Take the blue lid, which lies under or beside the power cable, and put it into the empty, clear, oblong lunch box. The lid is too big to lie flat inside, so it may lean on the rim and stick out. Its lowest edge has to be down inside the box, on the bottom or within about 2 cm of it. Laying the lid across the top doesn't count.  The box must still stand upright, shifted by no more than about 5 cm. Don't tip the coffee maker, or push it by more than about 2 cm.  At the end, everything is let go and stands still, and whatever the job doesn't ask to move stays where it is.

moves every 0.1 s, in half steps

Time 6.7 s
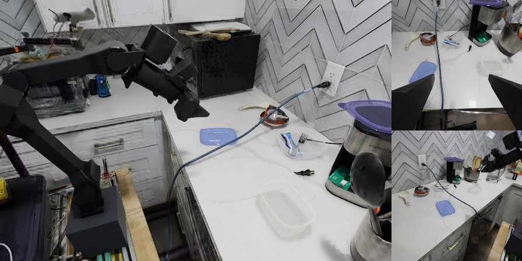C535 R504571382574562524531501405086

R502502504498498501500
R508510516493492504500
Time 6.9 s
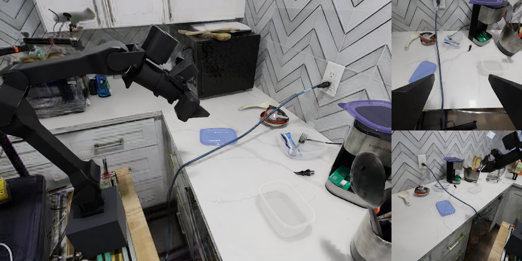C535 R505571382574563525531501405086

R517522534487482509500
R525534548480472513500
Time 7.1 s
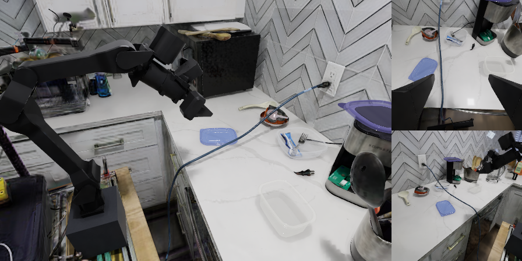C535 R507574386569567526538497408086

R528546564475466517500
R530562577470458520500
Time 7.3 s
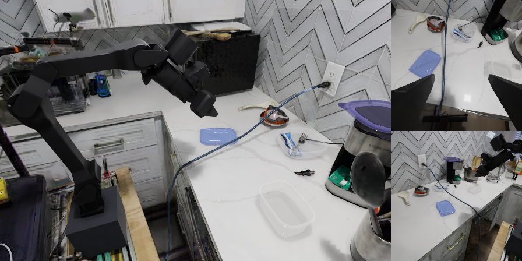C535 R510579393561574528550492414086

R527574587468452521500
R522586596468446521500
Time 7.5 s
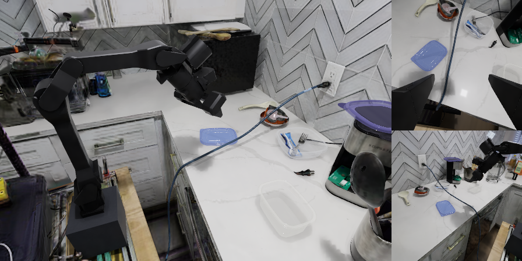C535 R512587402550581529565487425086

R515594600468442521500
R507606602469440523500
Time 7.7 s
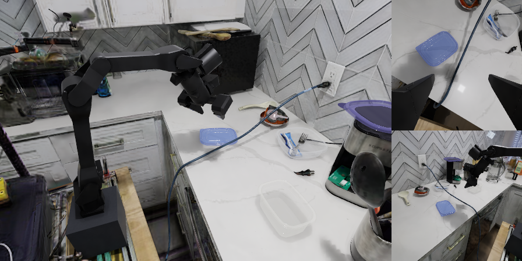C535 R513597412538588529580485441086

R494610599471440522500
R485614593473440523500
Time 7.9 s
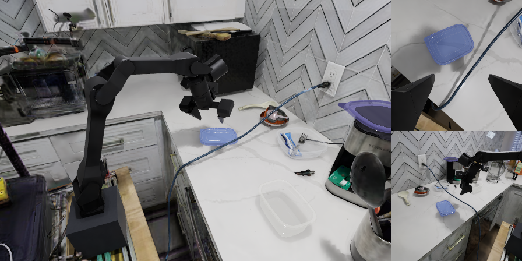C535 R512609422524593527591488461086

R476612584477444521500
R472604573480448519500
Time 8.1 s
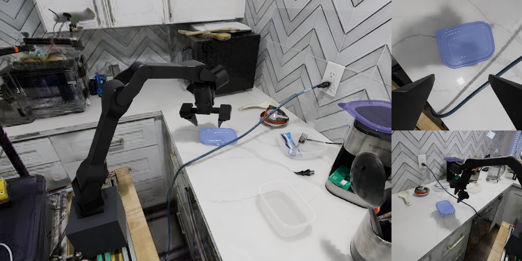C535 R509620429512597523598492480086

R468594561483454515500
R471578549487464514500
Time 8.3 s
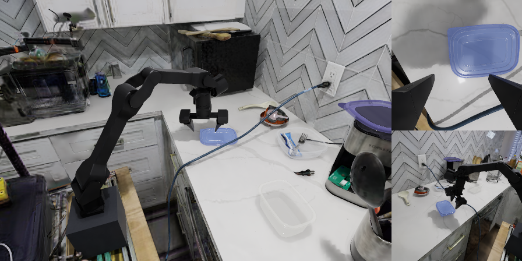C535 R506629435504598519600497495086

R477560534489472510500
R488534520494484505500
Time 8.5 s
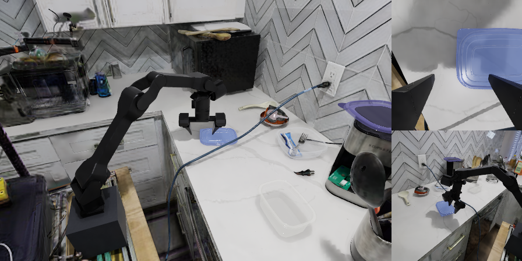C535 R503635438499599516600501504086

R495512507499494503500
hold
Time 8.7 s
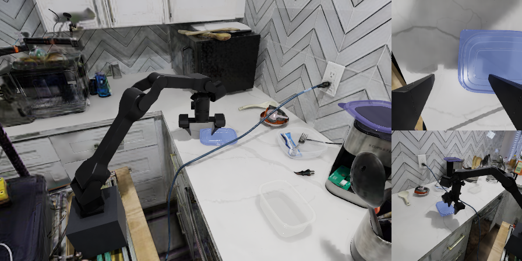C535 R503636438498599516600502505086

hold
hold
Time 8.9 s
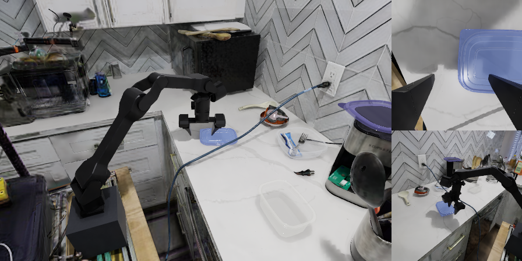C535 R503636438498599516600502505086

hold
hold
R500504500499500498460
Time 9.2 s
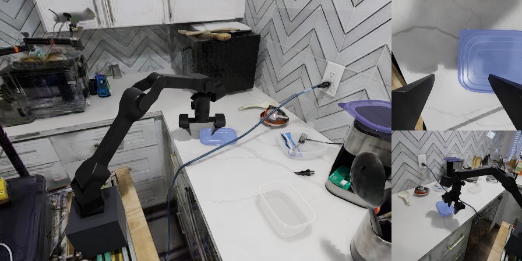C535 R503636438498599516600502505086

R499510498499500498460
R499512498500500500460
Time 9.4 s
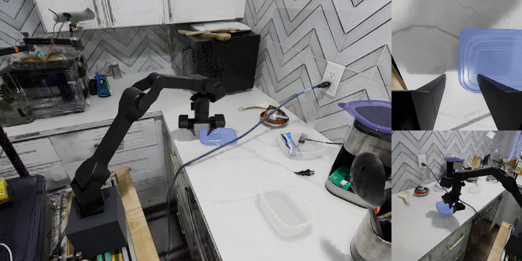C535 R503636438498599515600501505050

R500512496500500500479
R500510496
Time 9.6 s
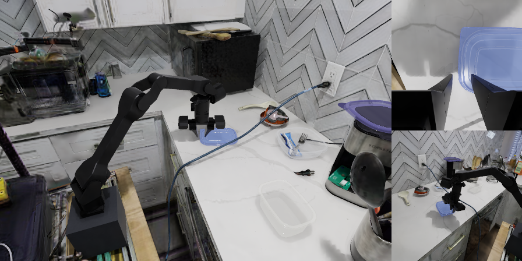C535 R503638438498599516600501505029

R501510497
R500504500
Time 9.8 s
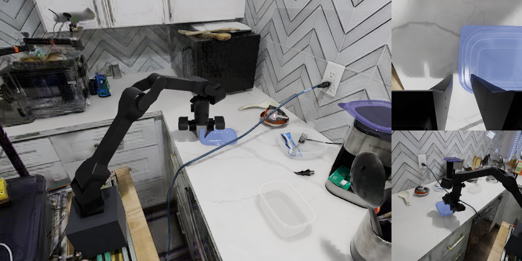C535 R503638438498599516600501505027

R499506498
R499510498
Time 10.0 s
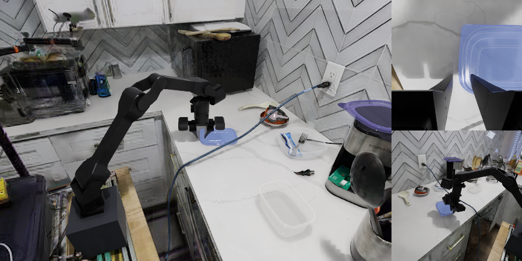C535 R503639438498599516600501505027

R502510499
R502508499
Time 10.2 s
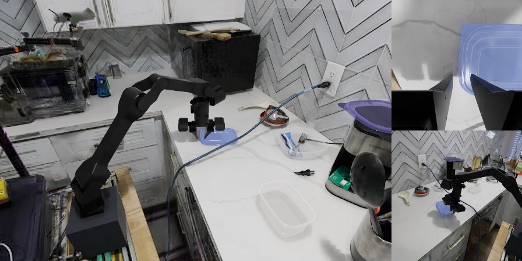C535 R503640438498599516600501505027

R502510499
R500512500
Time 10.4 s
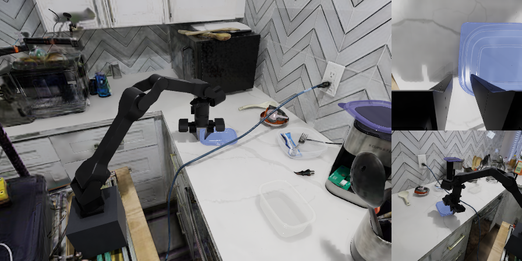C535 R503641438498599516600501505027

R500512500
R499508498
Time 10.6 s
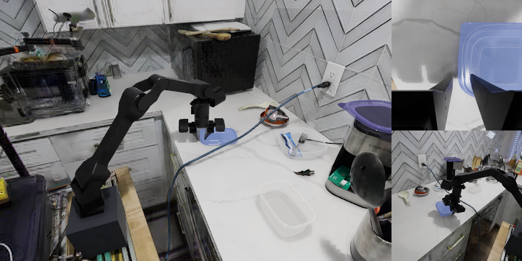C535 R503641438499599516600500505027

R499506498
R499504498
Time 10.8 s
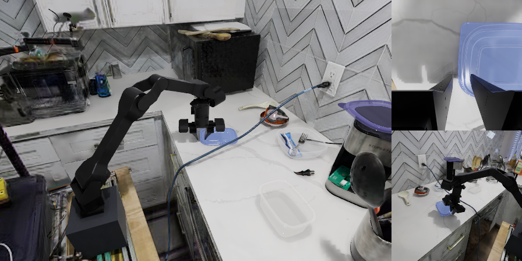C535 R503641438499599516600500505027

R499504498
R499504498
R499506498
R499504498
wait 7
R499504498498500501473
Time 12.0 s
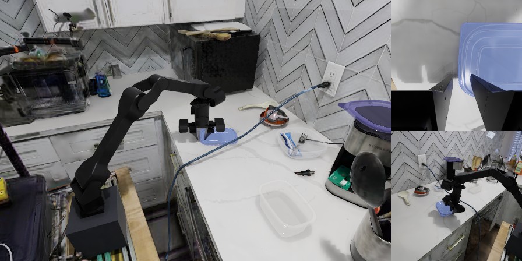C535 R503641438499599516600500505021

R499504498498500501473
R497504499499500503486
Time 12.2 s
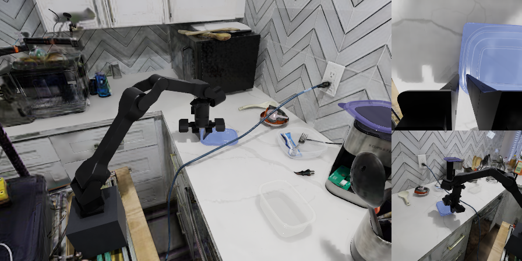C535 R503641438499599516600500505008

R499496498500498500492
R499498498500498500492
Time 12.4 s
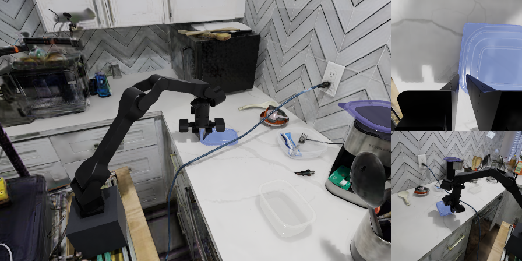C535 R503641438499599516600500505008

R499500498500500500492
hold
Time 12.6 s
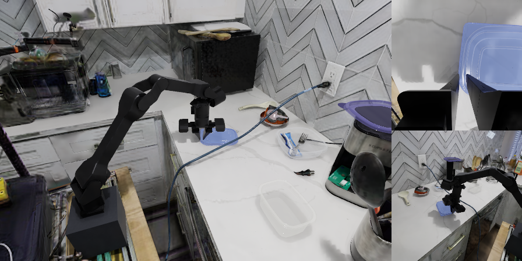C535 R503641438499599516600500505008

hold
R496488500496494497492
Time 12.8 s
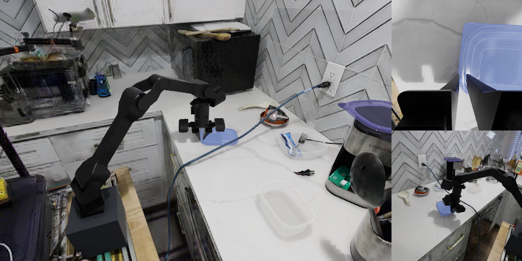C535 R503641438499599516600500506008

R496476500495486494492
R497466504495482489492
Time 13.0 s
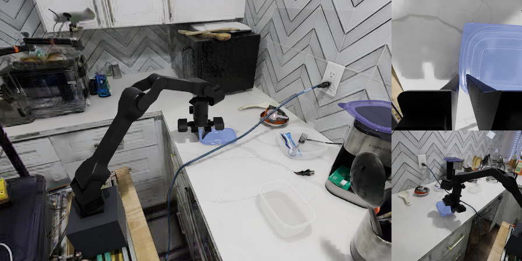C535 R502639437499599513599499511008

R499474503496490493492
R499474503498494492492
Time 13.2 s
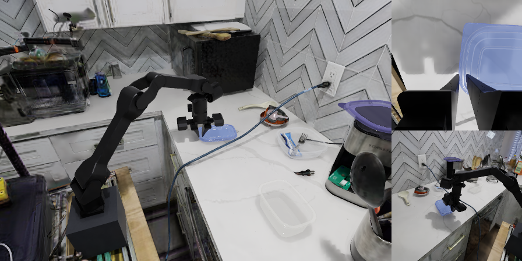C535 R502637437501599512599497515008

R498472501498494492492
R498466501497492490492
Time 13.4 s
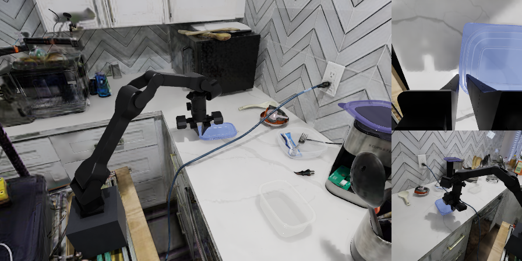C535 R501635437504599511598495517008

R496468502497492490492
R497468499499498489492
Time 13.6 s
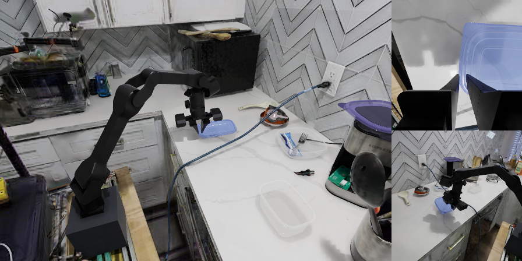C535 R501632437506599510598492519008

R496466500500502491492
R496464500501506493492
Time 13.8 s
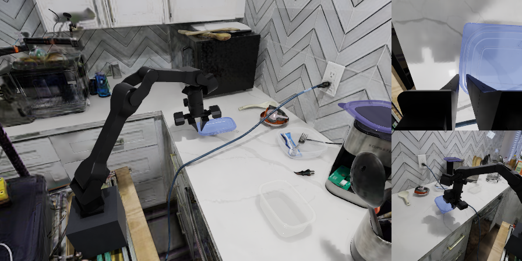C535 R500629437509599509598489518008

R497468499501506493492
R495468498504506494492
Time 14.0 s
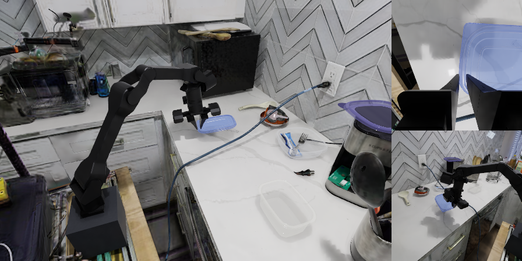C535 R500626437511599509598487516008

R495468498506508495492
R495466498506510495492
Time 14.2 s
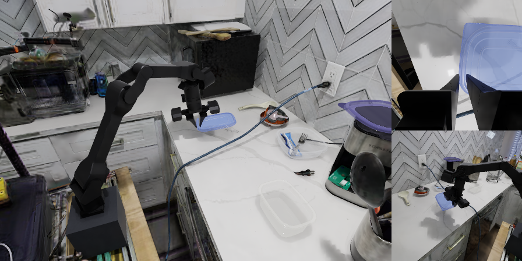C535 R499624437513599510598486513008

R496468500506508495492
R496480502503504496492
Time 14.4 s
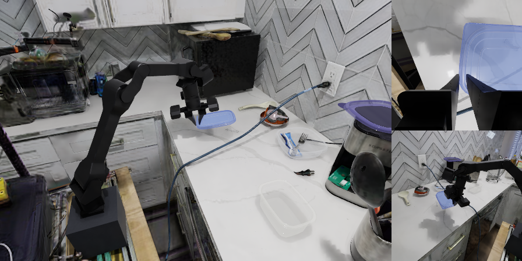C535 R499621437514598512598484511008

R498490501
R500496500
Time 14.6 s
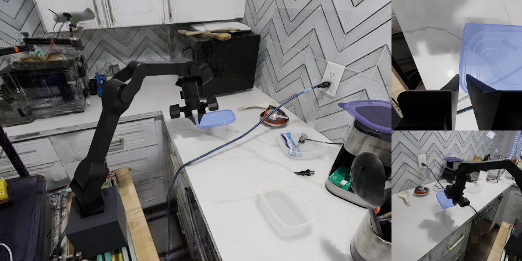C535 R499621437515598511598484511008

hold
R503496501
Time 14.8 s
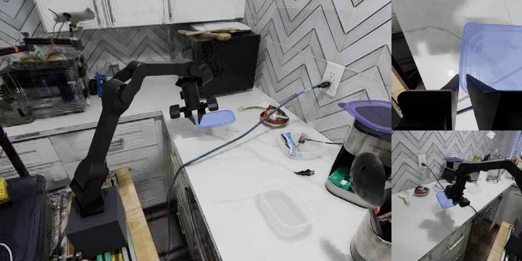C535 R499621437515598511598484511008

R503494501
R501496502
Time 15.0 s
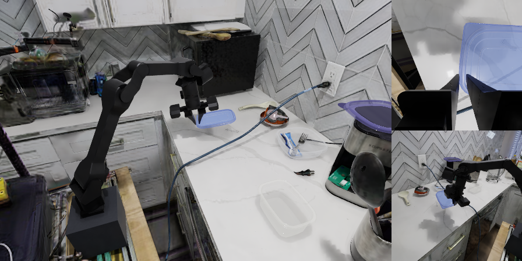C535 R499620437515598512598484511008

hold
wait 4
R502500499502502499492
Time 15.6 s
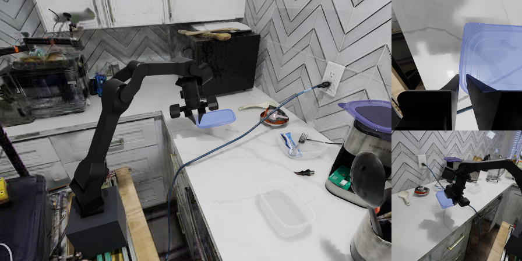C535 R499620437515598512598484510008

R510498497502508499492
R518496495506514499492
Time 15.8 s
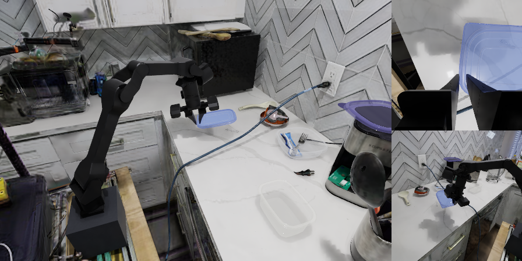C535 R500620437516598512598483507008

R528492493509522500492
R537492490511530499492
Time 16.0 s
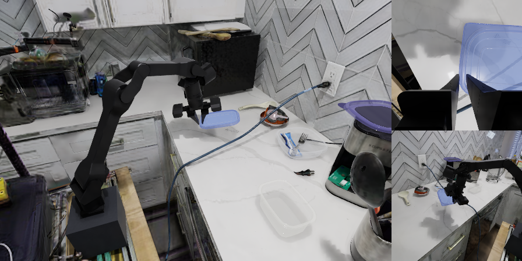C535 R503619436518597514598482498008

R546488488514536497492
R553488484517542498492
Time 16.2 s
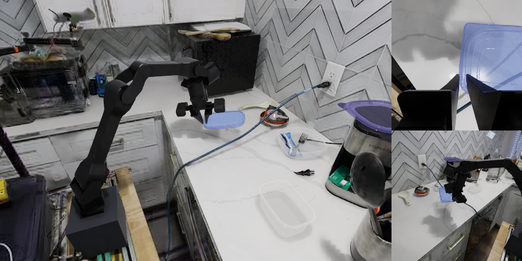C535 R508618434521597516597482484008

R560486476520548499492
R565482474521554498492
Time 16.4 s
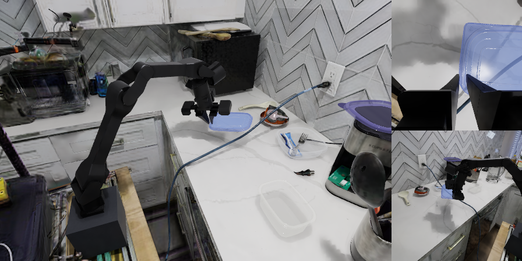C535 R514617432524595518593483467008

R570478469525558496492
R576476464528560497492
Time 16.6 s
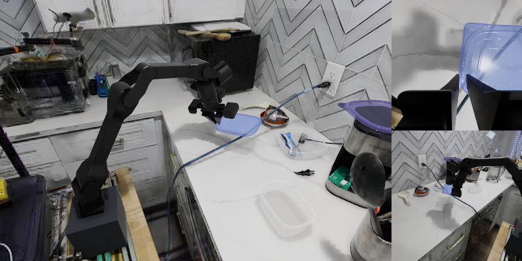C535 R521615429529593520583485447008

R578476458529562499492
R581472452530564498492
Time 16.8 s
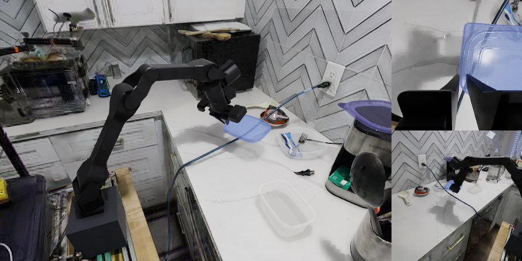C535 R527613426533592522574489433008

R584470444534566496492
R583468438537568497492
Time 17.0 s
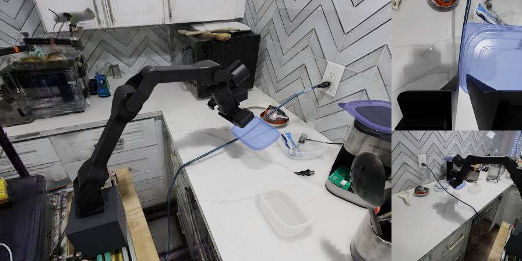C535 R538610419541588523551499414008

R581466434539568498492
R580462428540566495492
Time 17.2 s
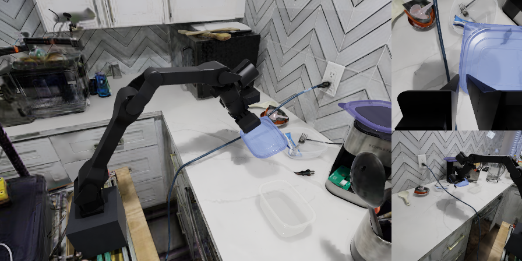C535 R546606412548584524529511405008

R577464422541564497492
R574462420540564495492
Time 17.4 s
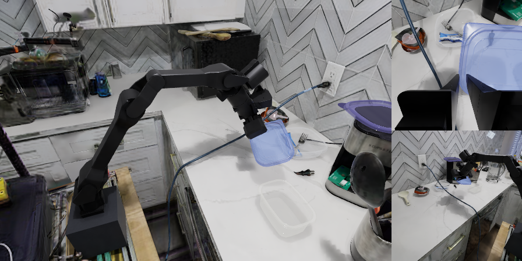C535 R552603406553581524513520403008

R567460416542562494492
R563460416542558494492
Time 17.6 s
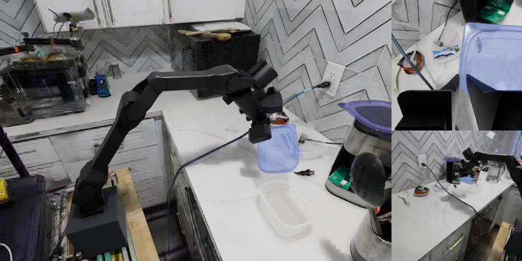C535 R561599396561576522487537408008

R557460415544554493492
R551460411541552493492
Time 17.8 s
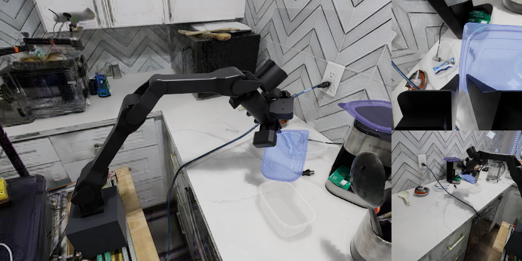C535 R565596389565573521474547415008

R546462414540550491492
R541462417538546492492
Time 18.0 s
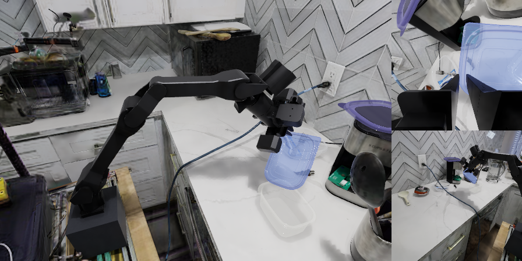C535 R571591378572567517460561432008

R536464421536540491492
R530466426534536492492
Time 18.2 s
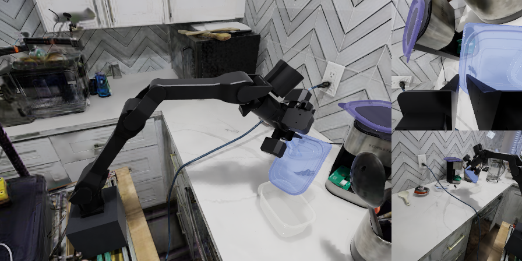C535 R574588370576563514453570446008

R525472434529532492492
R519474441528528493492
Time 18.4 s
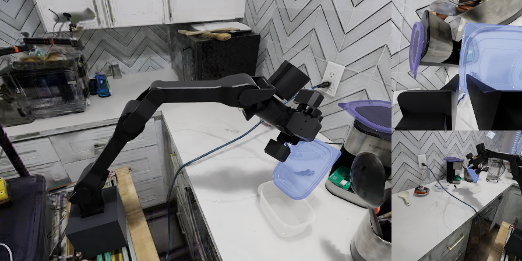C535 R577585364579560512449576459008

R515478450523522493492
R511482461517516494492
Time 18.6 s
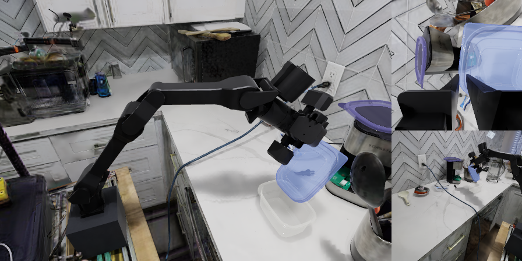C535 R578583358582557510448580468008

R508488471512512496492
R503490485508506498492
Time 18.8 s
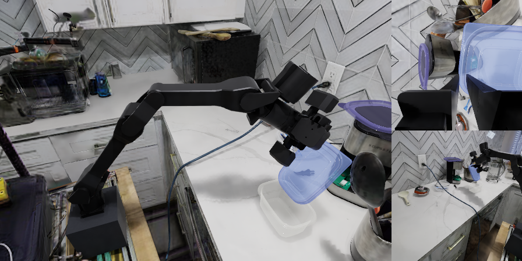C535 R579582356582556509448581472008

R501496493
hold
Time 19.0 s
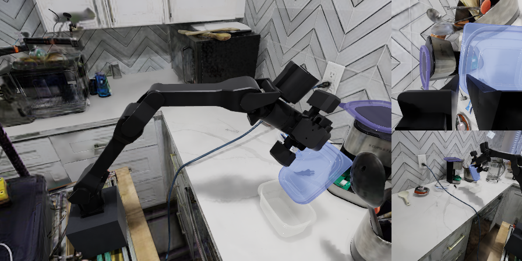C535 R579582356583556509448582475008

hold
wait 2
R503512501498500501492
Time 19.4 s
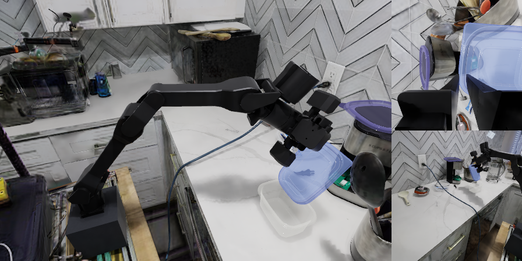C535 R579582356582556509448581475008

R503524501497500504492
R501532502498498505492
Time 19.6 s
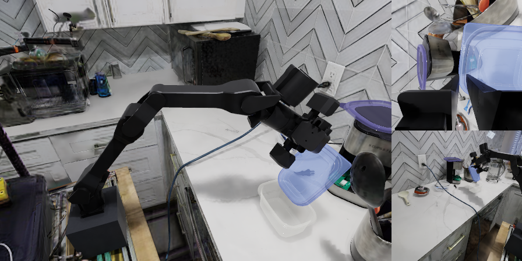C535 R579585356582557509447581474008

R500534500499500507492
R501522502
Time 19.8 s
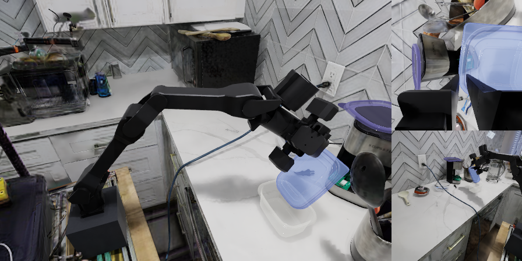C535 R579588356580559509445579473008

R502520499500500504492
R503524501498498505492
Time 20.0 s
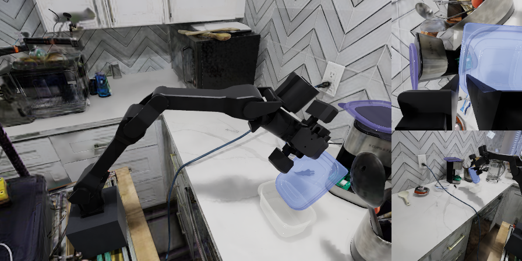C535 R579589356580559509445579473008

R503530501498498505492
R502528499498500505492
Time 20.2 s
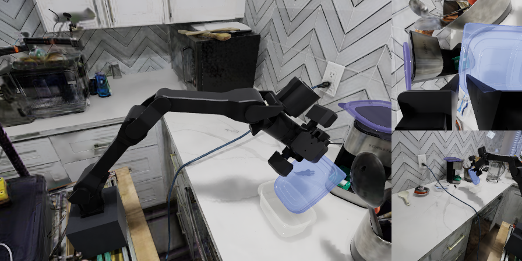C535 R579593356578562509443577472008

R500520500
R501520502499500503492
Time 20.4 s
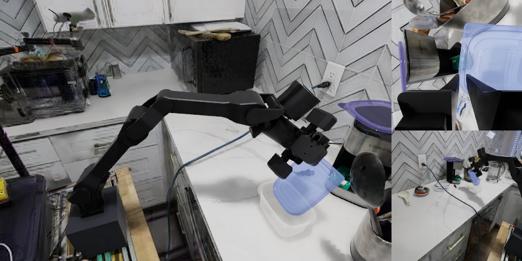C535 R579595356577563509442576472008

R502524499498500505492
R503528501
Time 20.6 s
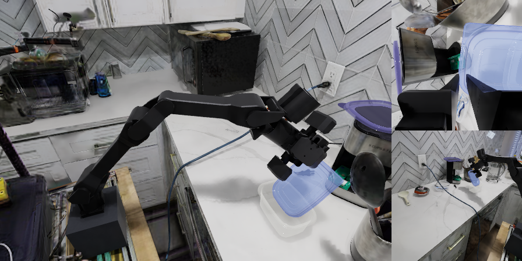C535 R579597356577563509441576472008

R503530501498500505492
R501520502
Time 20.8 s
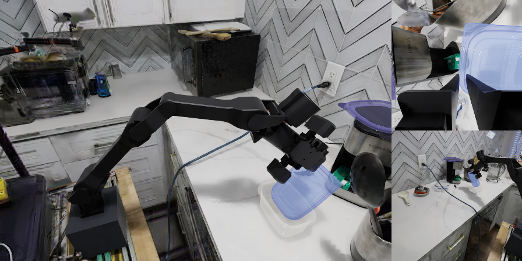C535 R580601356575565509439574472008

R502516499
R502520499499500503492
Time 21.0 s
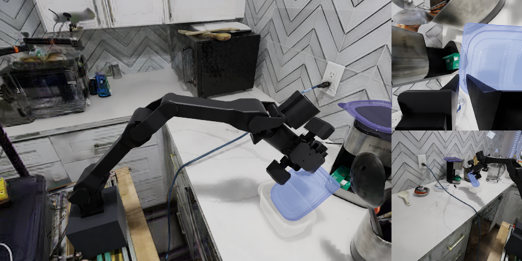C535 R580602356575566509439574471008

R501520502497500504492
R501520502
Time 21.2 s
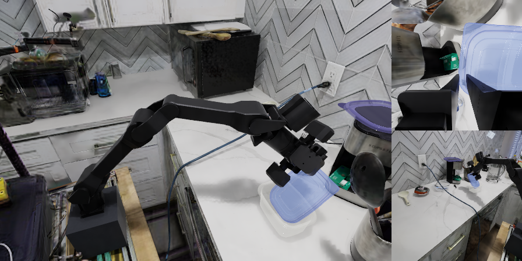C535 R580604356574567508438573471008

R502516499499500503492
R502518499
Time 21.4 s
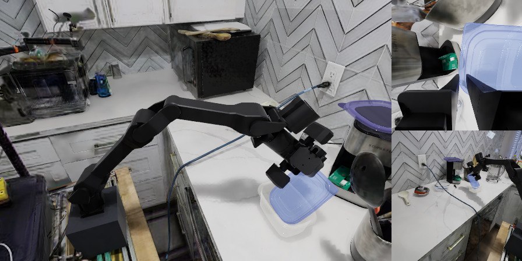C535 R580606356573568508437572471008

R501512502499500503492
R501510502
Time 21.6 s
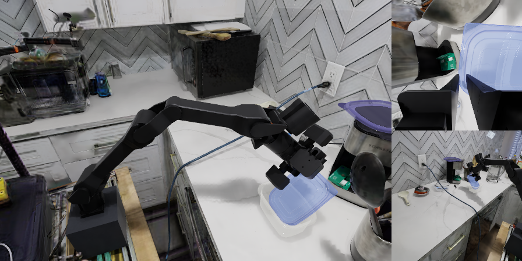C535 R580607356573568508436571471008

R500510500
R501508502499500503492
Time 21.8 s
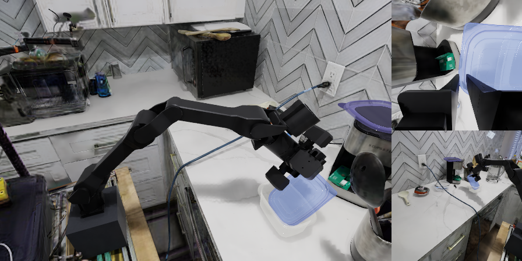C535 R580608356573568507436571471008

R501510502
R502508499
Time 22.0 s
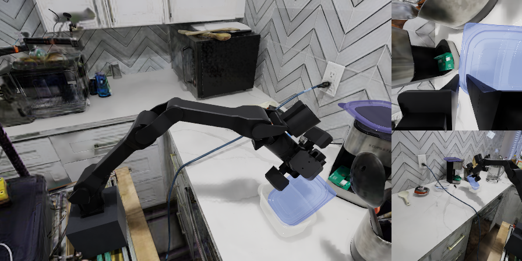C535 R580609356572569507435570470008

R502508499
R501508502499498503492
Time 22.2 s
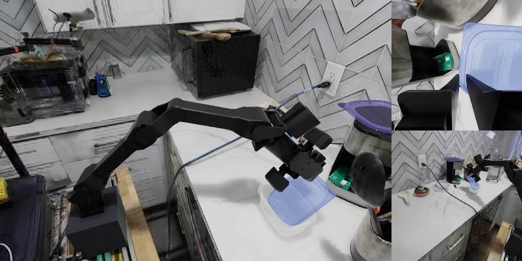C535 R580610357571570507435570470008

R501510502
R500508500
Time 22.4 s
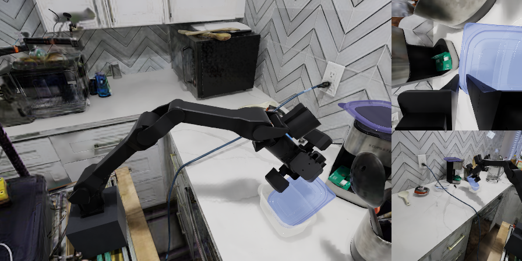C535 R580611357571570507434569469008

R500510500
R500510500
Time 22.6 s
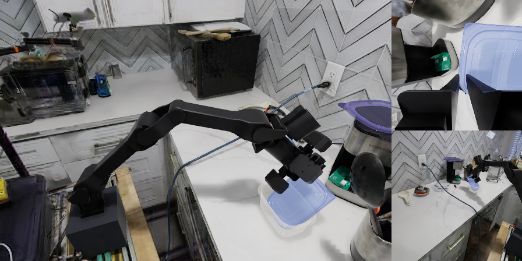C535 R580612356571570507434569469008

R500510500499500503492
R501508502
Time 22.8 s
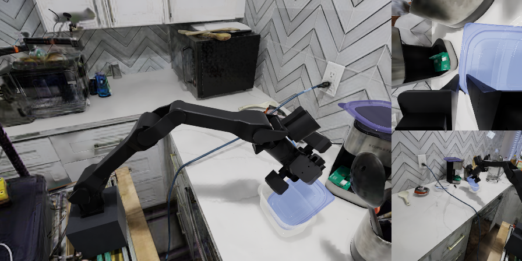C535 R580613356570571507434569469008

hold
hold
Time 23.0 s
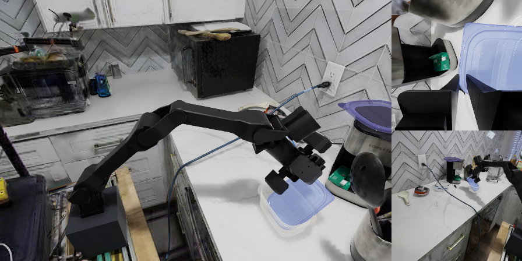C535 R580613357570571507434568469008

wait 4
R499500498500500500531
R499500498500500500531
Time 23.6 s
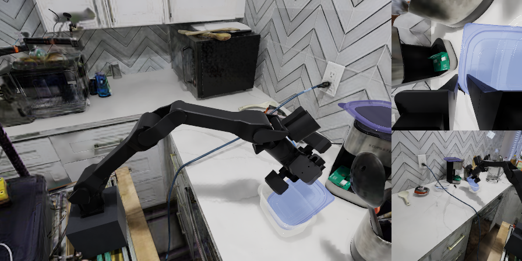C535 R580613357570571507434568469012

R500500500500500500527
R500498500500500500506
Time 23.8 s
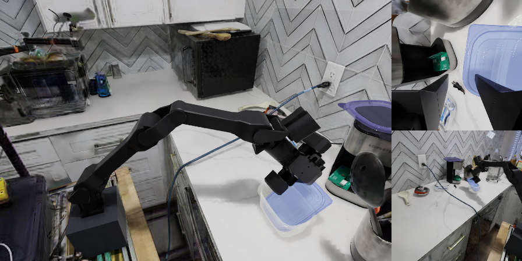C535 R580614357570571507434568469041

hold
hold
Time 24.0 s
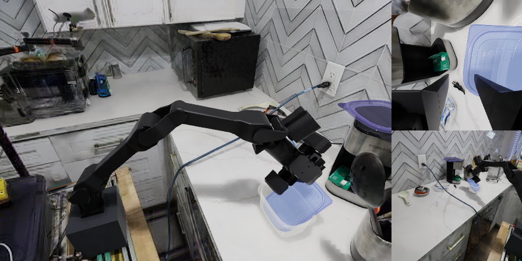C535 R580613357570571507434568469039

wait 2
R495490498
R486482498
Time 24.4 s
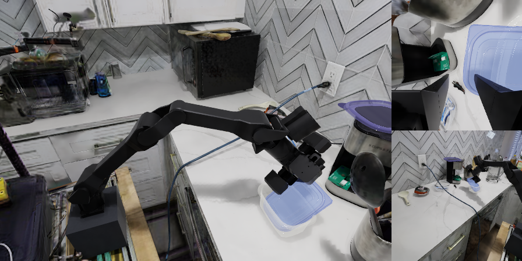C535 R580613357570571507434568469039

R483474497
R484472499
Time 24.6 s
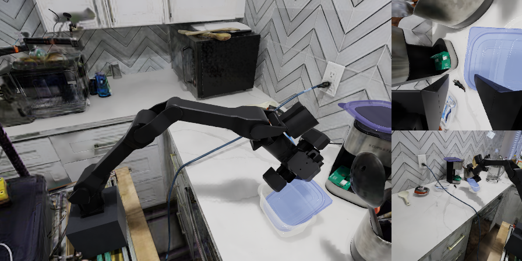C535 R578610356570571507434568469039

R483476497
R483476497
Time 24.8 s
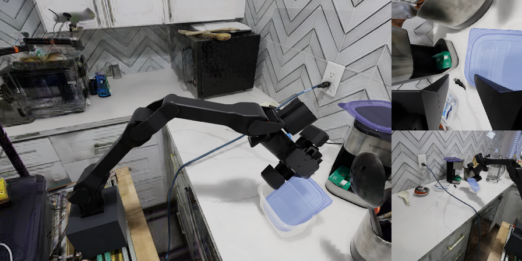C535 R576607356570571507434568469039

R484476499
R483476497
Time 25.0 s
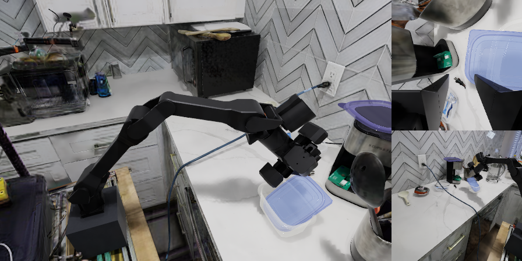C535 R575605356570571507434568469039

R482474500
R481474498
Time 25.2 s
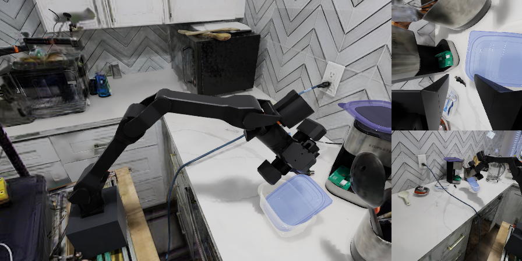C535 R573602356570571507434568469039

R481474498
R483476497
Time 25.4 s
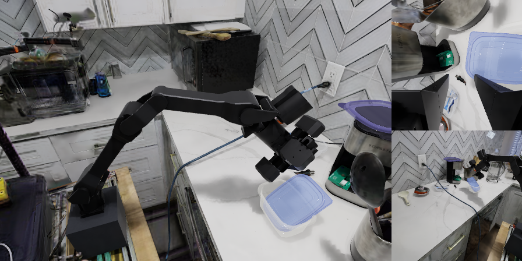C535 R571600356570571507434568469039

R490488498
R497496499
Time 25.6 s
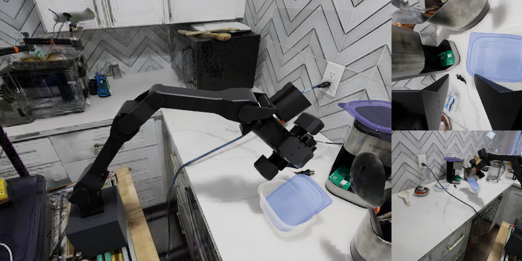C535 R571599356570571507434568469039

hold
hold
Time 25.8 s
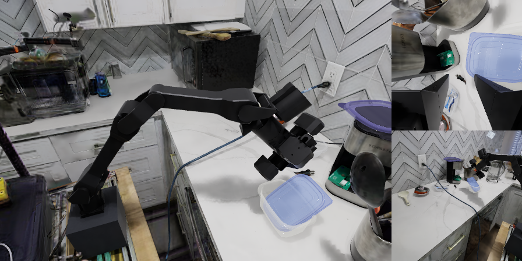C535 R571599356570571507434568469039

hold
hold
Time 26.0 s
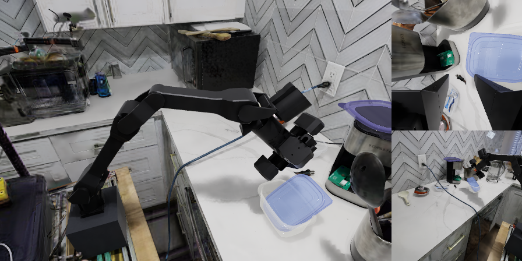C535 R571599356570571507434568469039

hold
hold
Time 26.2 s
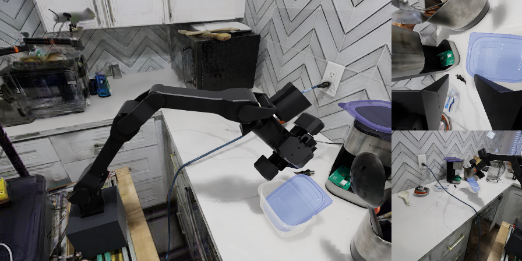C535 R571599356570571507434568469039

hold
hold
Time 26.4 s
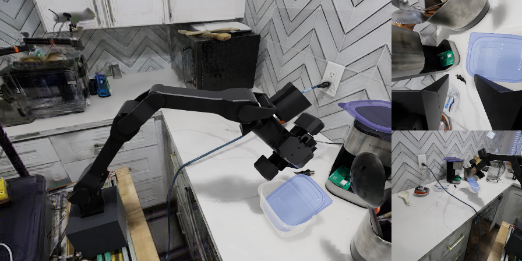C535 R571599356570571507434568469039

hold
hold
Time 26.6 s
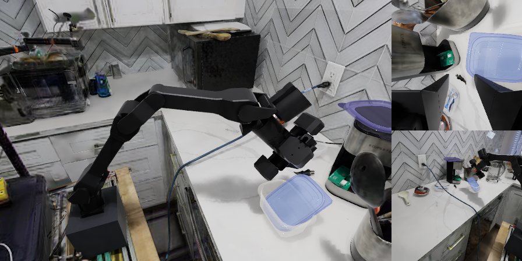C535 R571599356570571507434568469039

hold
hold
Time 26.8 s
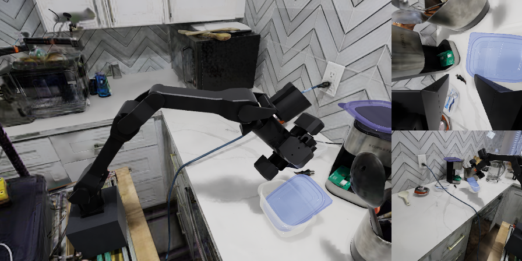C535 R571599356570571507434568469039

done
